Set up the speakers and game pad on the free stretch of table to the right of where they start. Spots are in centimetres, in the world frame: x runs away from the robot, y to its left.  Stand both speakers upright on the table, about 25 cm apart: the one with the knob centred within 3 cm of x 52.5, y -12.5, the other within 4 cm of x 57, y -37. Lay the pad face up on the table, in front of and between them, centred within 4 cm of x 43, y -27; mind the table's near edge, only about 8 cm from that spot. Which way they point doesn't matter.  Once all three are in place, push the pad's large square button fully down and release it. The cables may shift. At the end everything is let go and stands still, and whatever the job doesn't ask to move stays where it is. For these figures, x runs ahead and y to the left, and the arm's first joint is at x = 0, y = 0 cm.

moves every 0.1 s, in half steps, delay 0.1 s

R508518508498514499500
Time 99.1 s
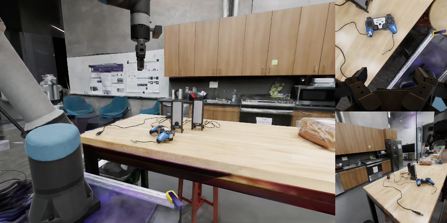C511 R474493422497600500523500403085

R518538514498530499500
R531568526496554498500
R539586531496566498500
R543600537494576500500
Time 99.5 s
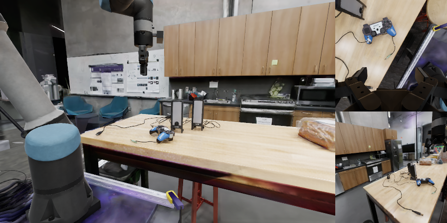C511 R479502426498600499495499400085

R544604535495578502500
R544606535495578502500
R544606535495578502500
R543606537492578503500
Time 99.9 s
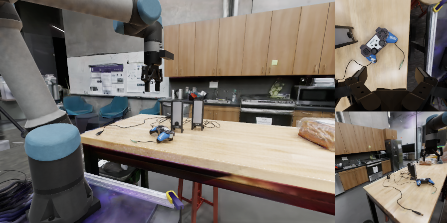C511 R487517431497600498454497411085

R543606537494580504500
R542602535494576504500
R538598533496572505500
R529578525496556505500
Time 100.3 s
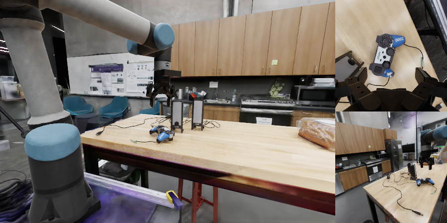C511 R495535438494600497418494443085

R520562519497544503500
R510532508497522501500
R503518503499510502500
R496506498
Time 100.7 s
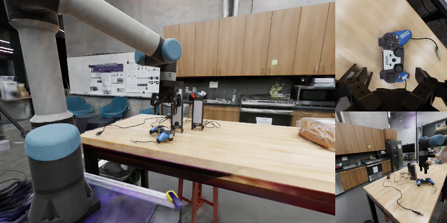C511 R499544442493600497407492464085

R496506498
R497506497
R497506497
R497504497
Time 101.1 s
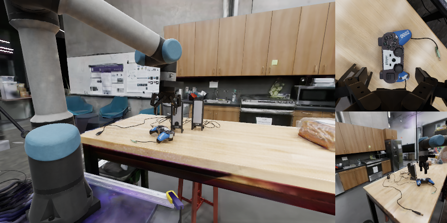C511 R499544441492600497407492464085

hold
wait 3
R496520498
R493542497
R491568496500498500500
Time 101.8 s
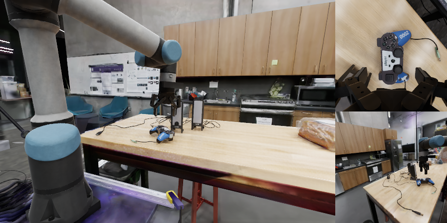C511 R498548441492600497407491465085

R490578498
R492578499
R494570500
R496552500
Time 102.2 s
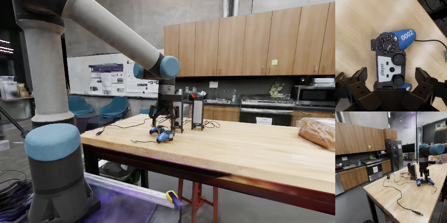C511 R496561440492600497407491464085

R496540500
R497520501500500500460
R500508500500500500460
R500500500500500500460
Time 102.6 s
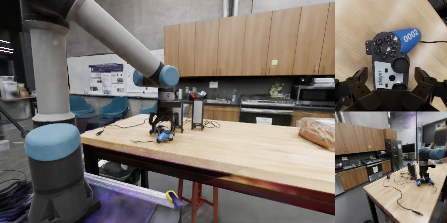C511 R496566440492600497407491464068

R499500502500500500460
R499500502500500500460
R501498503500500500460
R501498503500500500460
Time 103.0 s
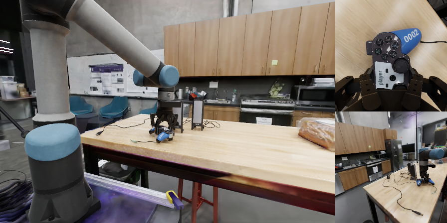C511 R496566440492600497407491464054

R502496501
R501478503
R501458503
R507432499501498498490
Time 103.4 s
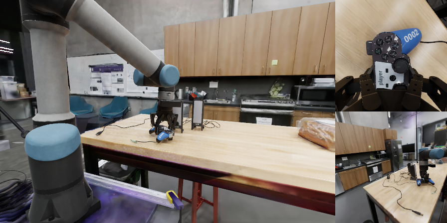C511 R496564440491600496407490464054

R513424495501496498490
R534432481501488498490
R551448471500482500490
R558472465501478498490
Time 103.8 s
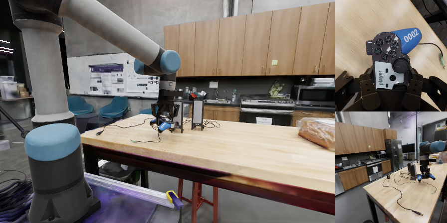C511 R499553438491600496409490460054

R554484468501480498490
R534496481501488498490
R518496492
R504498500
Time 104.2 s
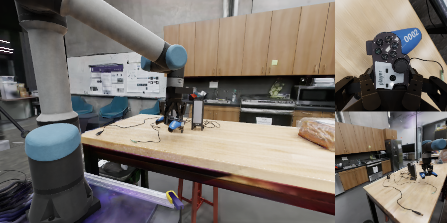C511 R506550433492600496414491450054

R503498499
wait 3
R526504485500492500490
R550510469500482500490
R583518445500470500490
R598522436500464500490
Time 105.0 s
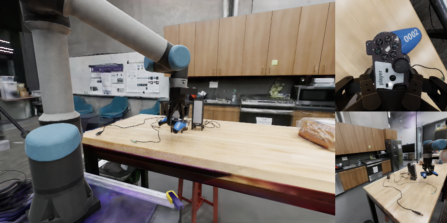C511 R512551430492600495417491445054

R609524428500460500490
R610526426500458500490
R608526427500460500490
R602524432500462500490
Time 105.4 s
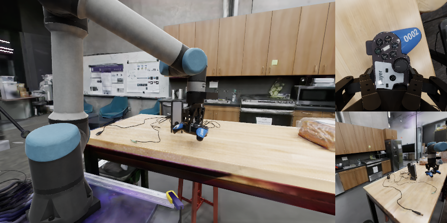C511 R533556415494600493436491424054

R580518448500470500490
R559514462500478500490
R529508482500490500490
R513506490
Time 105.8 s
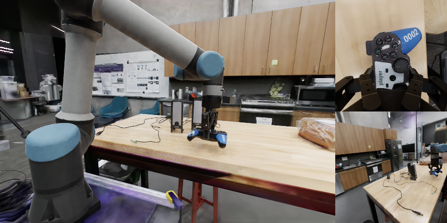C511 R544558408495600493447491415054

hold
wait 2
R500516500
R500528500
R500534500
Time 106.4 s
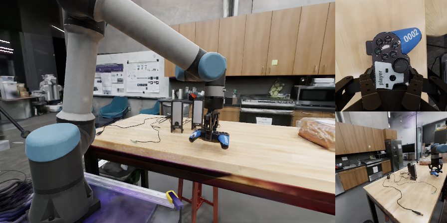C511 R545560408495600493448491415054

R498528499
R498520499
R498514499
R498508499500500500531
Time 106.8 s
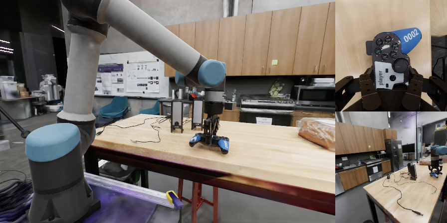C511 R545564408495600493448491415054

R498506499500500500531
R498504499500500500531
R498502499500500500524
R498502499499500502512
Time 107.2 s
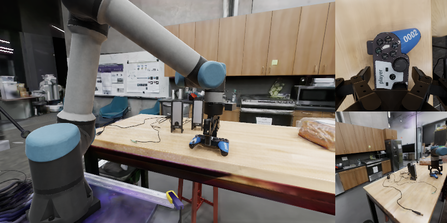C511 R545565408496600493448492415079

hold
hold
R501466503
R502434505
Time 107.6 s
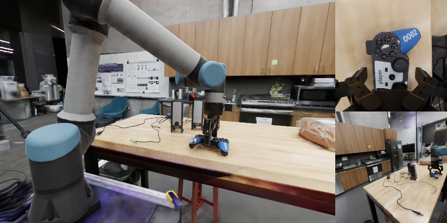C511 R545564408495600492448491415085

R499388519500498500500
R495370533500496500500
R478370564498490499500
R464388587498486499500
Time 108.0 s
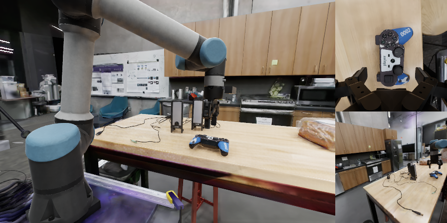C511 R545547411495600492449490414085

R449404609498482499500
R447408612500482500500
R445418618498482499500
R444426622498482499500
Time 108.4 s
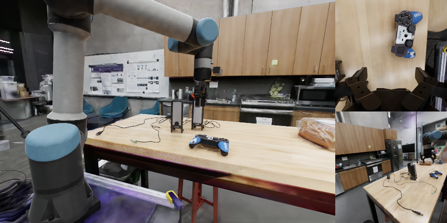C511 R535528432496599490460489409085

R441442627497480501500
R438454630497480501500
R439472628497480501500
R439482626497480501500
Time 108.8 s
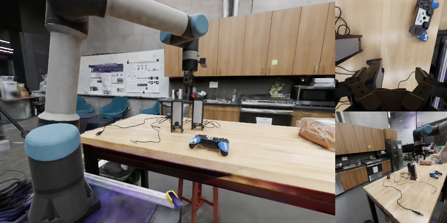C511 R526520452497599489470488405085

R453494599497484501500
R464500578497488501500
R480502537
R491500518
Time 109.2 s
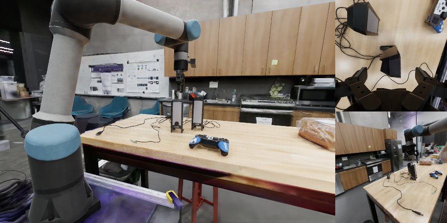C511 R518518469498599487479487403085

hold
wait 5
R493522495500496500500
R487542490500492500500
R486566486500492500500
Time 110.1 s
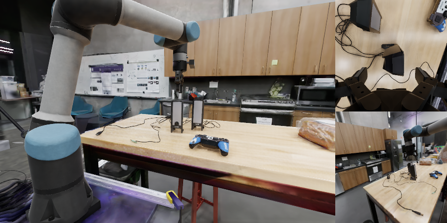C511 R516522469497599486481486403085

R490572487
R495572487
R496566488
R499550491
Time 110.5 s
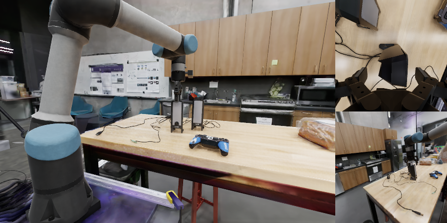C511 R515533468498599486483486402085

R499540493
R500520496500500500460
R500510496500500500460
R502500496500500500460
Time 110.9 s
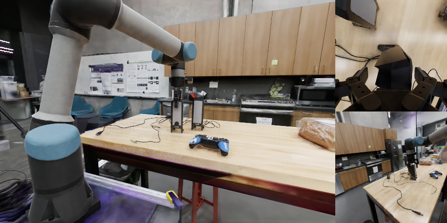C511 R515539467498599487483486402075

R502500496500500500460
R502500496500500500460
R502500496500500500460
R503500499500500500460
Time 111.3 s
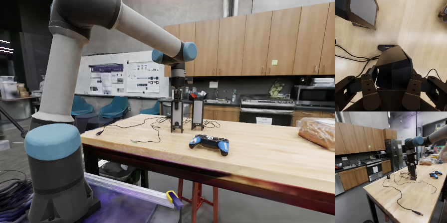C511 R515539467498599487483486402050

R503476497500500500460
R502454494
R521450465500512500490
R538464440501524498490
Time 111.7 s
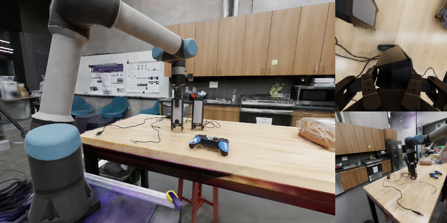C511 R515535466497599486483486403050

R554484416503534499490
R554496412503534499490
R545504423502530501490
R536504439500524500490
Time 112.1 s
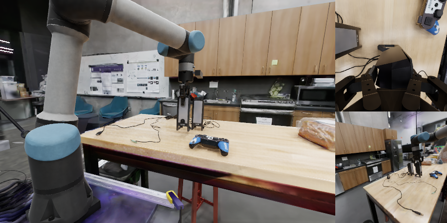C511 R525533450495599488462487408050

R517500470500512500490
R507498488
R498496499
R498496499
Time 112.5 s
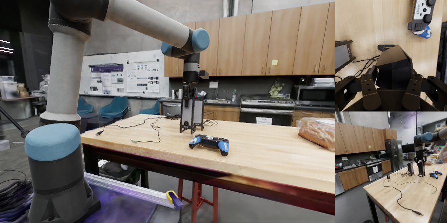C511 R527534446494599488458486410050

R498496499
R500494500
R500496500
hold
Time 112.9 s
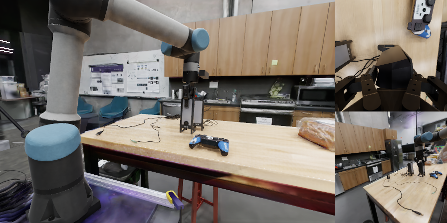C511 R527533446494599488458486410050

hold
R500512500
R500526500
R500532500
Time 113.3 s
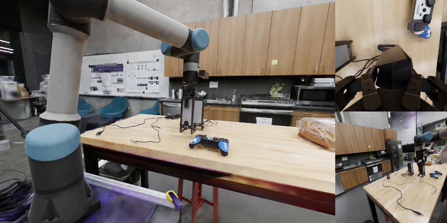C511 R527535446494599488458487410050

R500530500
R500522500
R500516500
R500510500500500500536
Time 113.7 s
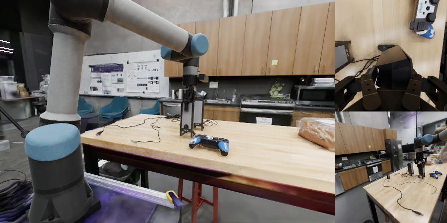C511 R527538446495599488458487410050

R500510500500500500536
R500508500500500500536
R499506502499500502528
R500506500499500502515
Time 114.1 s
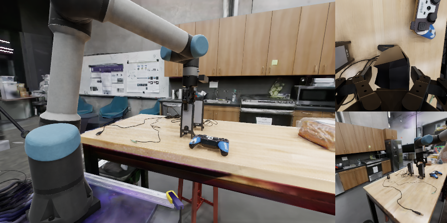C511 R527539446495599488458487410082

R500504500
hold
hold
hold
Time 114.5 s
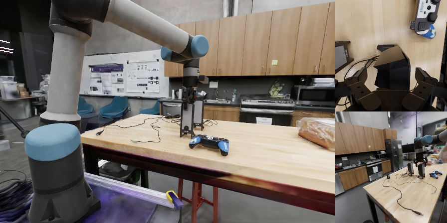C511 R527539446494599488458487410085

R500474504
R503446508
R505408513
R507388516
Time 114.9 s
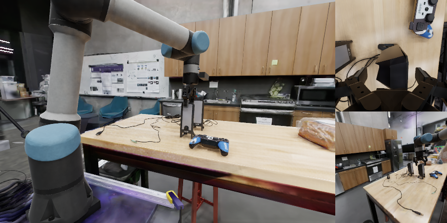C511 R528532447494599488458486410085

R523394544
R539412568
R556460596500496500500
R561490605
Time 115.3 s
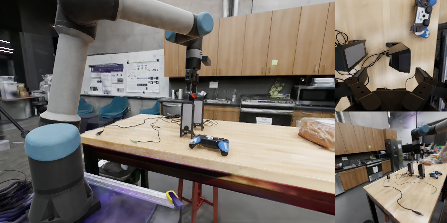C511 R534515457494599488458487410085

R563514610500494500500
R561514605
R547512584500496500500
R537512567
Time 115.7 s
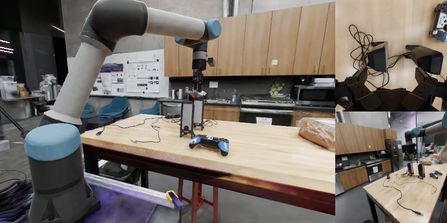C511 R543517474495599488460487409085

R520506536
R508504516
hold
hold
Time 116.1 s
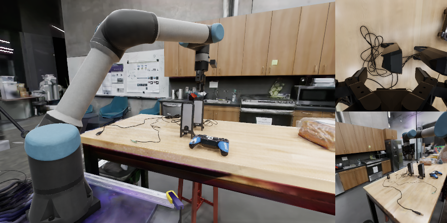C511 R547518480495599488461487409085

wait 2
R496522498500496500500
R495542496500494500500
R492566492500492500500
R493572491
R494572489
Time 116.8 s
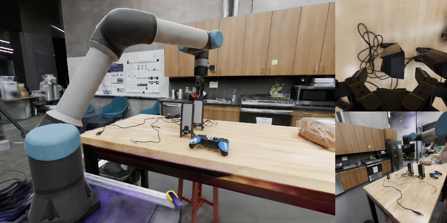C511 R546527479495599488464486408085

R496564488
R499546491
R499534491
R502514496501498498460
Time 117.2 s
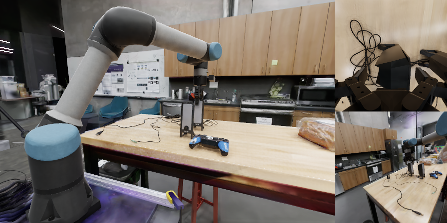C511 R545539478495599488465487407085

R502506496501498498460
R503496497501500498460
R502496496500500500460
R502494496500500500460
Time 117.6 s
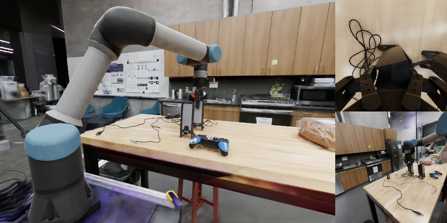C511 R545540478495599488465487407050

R501496498500500500460
R501498498500500500460
R502472496500500500460
R505446493
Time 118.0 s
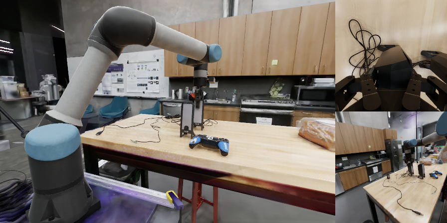C511 R545540478495599488465487407049

R526444463
R546462435
R564484407
R567494404
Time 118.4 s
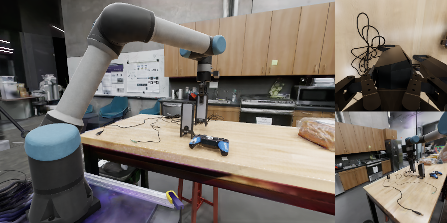C511 R552532468495599488465487407050

R569502401
R568502403
R568502403
R567502400
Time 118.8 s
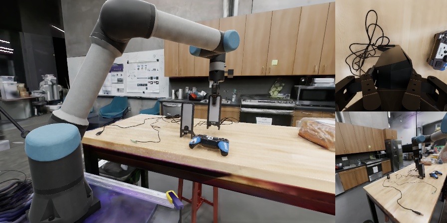C511 R564532451495599488465487407050

R567502400
R567502400
R567502406
R566504408
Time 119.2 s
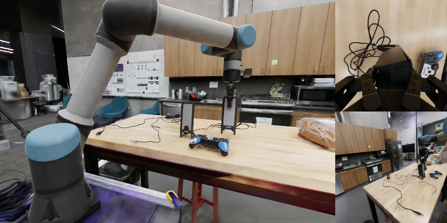C511 R576533433495599488465487407050

R553504429
R540504445
R521504474
R511504489
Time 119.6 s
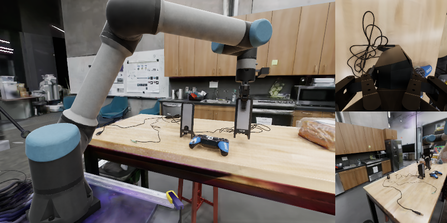C511 R583533423495599488465487407050

R504504500
hold
hold
hold
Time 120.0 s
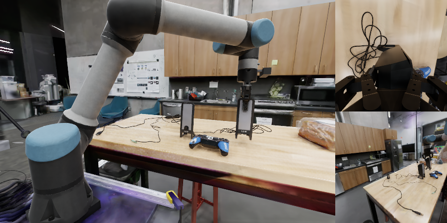C511 R584533422495599488465487407050

R500514500
R500528500
R500532500
R500528500
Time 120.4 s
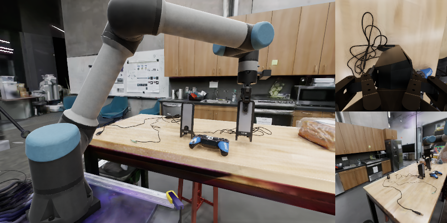C511 R584537422495599488465487407050

R498520499
R498516499
R498510499500500500536
R498506499500500500536
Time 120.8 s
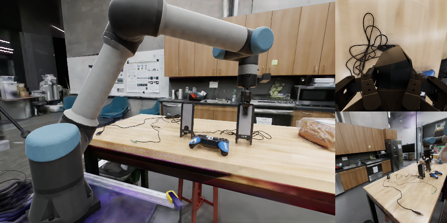C511 R584539422495599488465487407050

R496504500500500500536
R496502500500500500527
R496500498500500500516
R498498499
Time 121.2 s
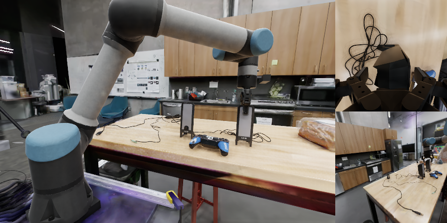C511 R584540422495599488465487407085

hold
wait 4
R500470504
R503438508
R501394513
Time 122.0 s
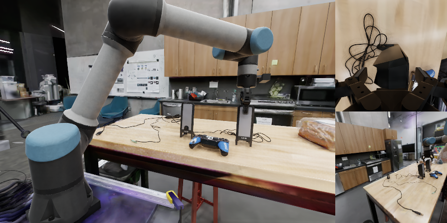C511 R584537422495599488465487407085

R498374516
R450418505500506500500
R405476494503512499500
R369536483503516499460
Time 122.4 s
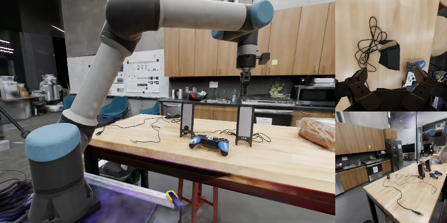C511 R577521423495599488462487408085

R373548482503516497460
R373562482503514497460
R374562481503514497460
R379566483504514500460
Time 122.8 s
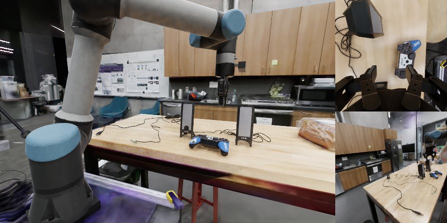C511 R553531420495599490454489412041

R388570482503514499460
R423578488503508499473
R452582491501504498488
R484570496
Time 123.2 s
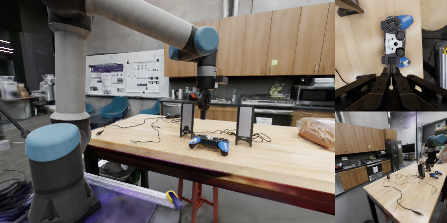C511 R538542417495600492448491415002

R493556497
R499532497
R498520499
R500508500
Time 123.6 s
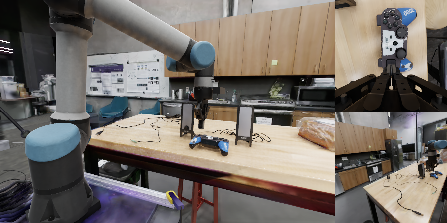C511 R537551416496600492448491415002

R502506501
R502506501
R502506501
hold
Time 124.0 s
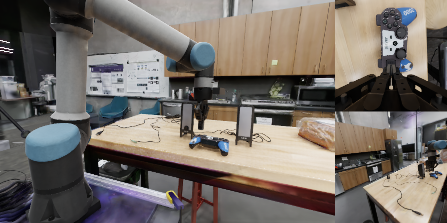C511 R537551416496600492448491415002

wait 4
R500508500
R501518498
R499524497
R499524497
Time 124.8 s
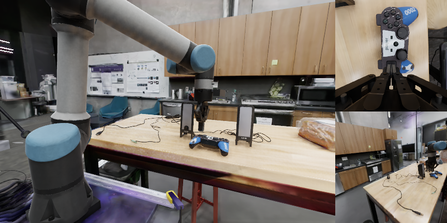C511 R537554416496600492448491415002

R498518499
R498514499
R498510499
R498508499
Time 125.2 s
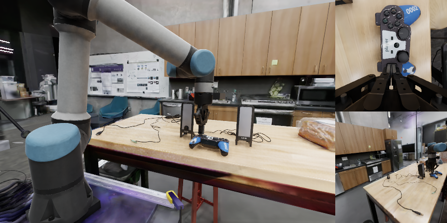C511 R537556416496600492448491415002

R498506499
R498506499
R496506498
R498506499
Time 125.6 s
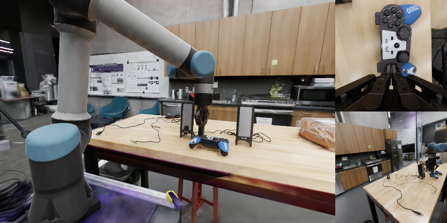C511 R537557416496600492448491415002

R496504498
R498504499
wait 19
R498504499
R498504499
R498504499
R496504498
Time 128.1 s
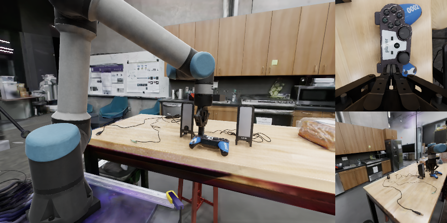C511 R537557416496600492448491415002

R496504498
R496504498
R496504498
R496504498
R496504498
R496504498
R496504498
R496504498
R496504498
R496504498
R496504498
R497478501
R499452502
R502410505500500500540
R505386509500500500540
R506372511500500500540
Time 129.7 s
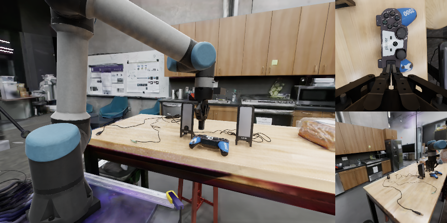C511 R537545417495600492448491415015

R504378510500500500540
R503406508501500498540
R501428507501500498540
R500462504501500498534
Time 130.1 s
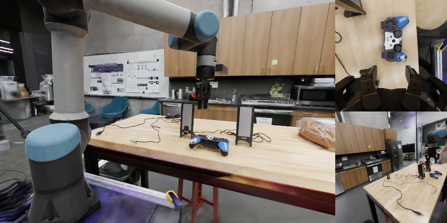C511 R538529418495600492448490415057

R498480504501500498522
R499494502501500498510
R499494502
R497494501
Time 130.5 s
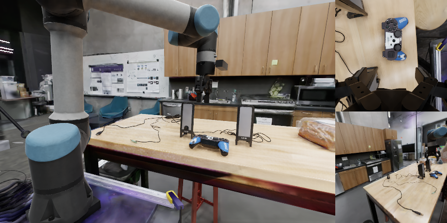C511 R538526418495600492448491415085

R497494501
R499496502
hold
hold
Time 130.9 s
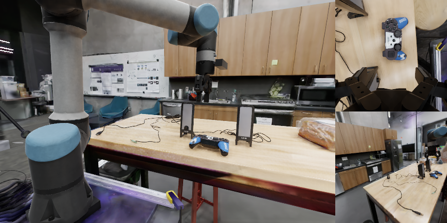C511 R538526418496600492448491415085

hold
hold
hold
hold
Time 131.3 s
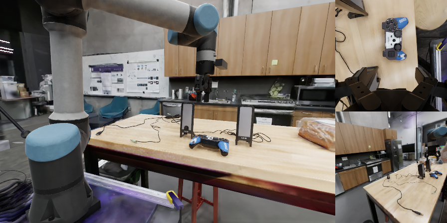C511 R538526418496600492448491415085

hold
hold
hold
hold
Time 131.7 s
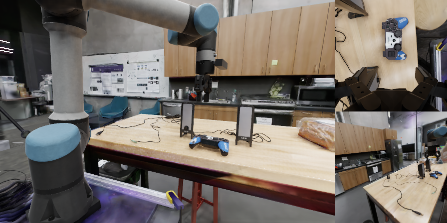C511 R538526418496600492448491415085

hold
hold
hold
hold
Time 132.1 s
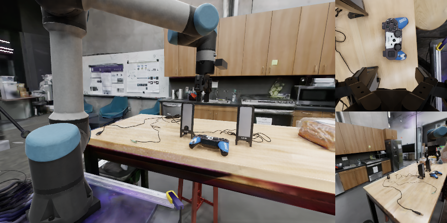C511 R538526418496600492448491415085

done
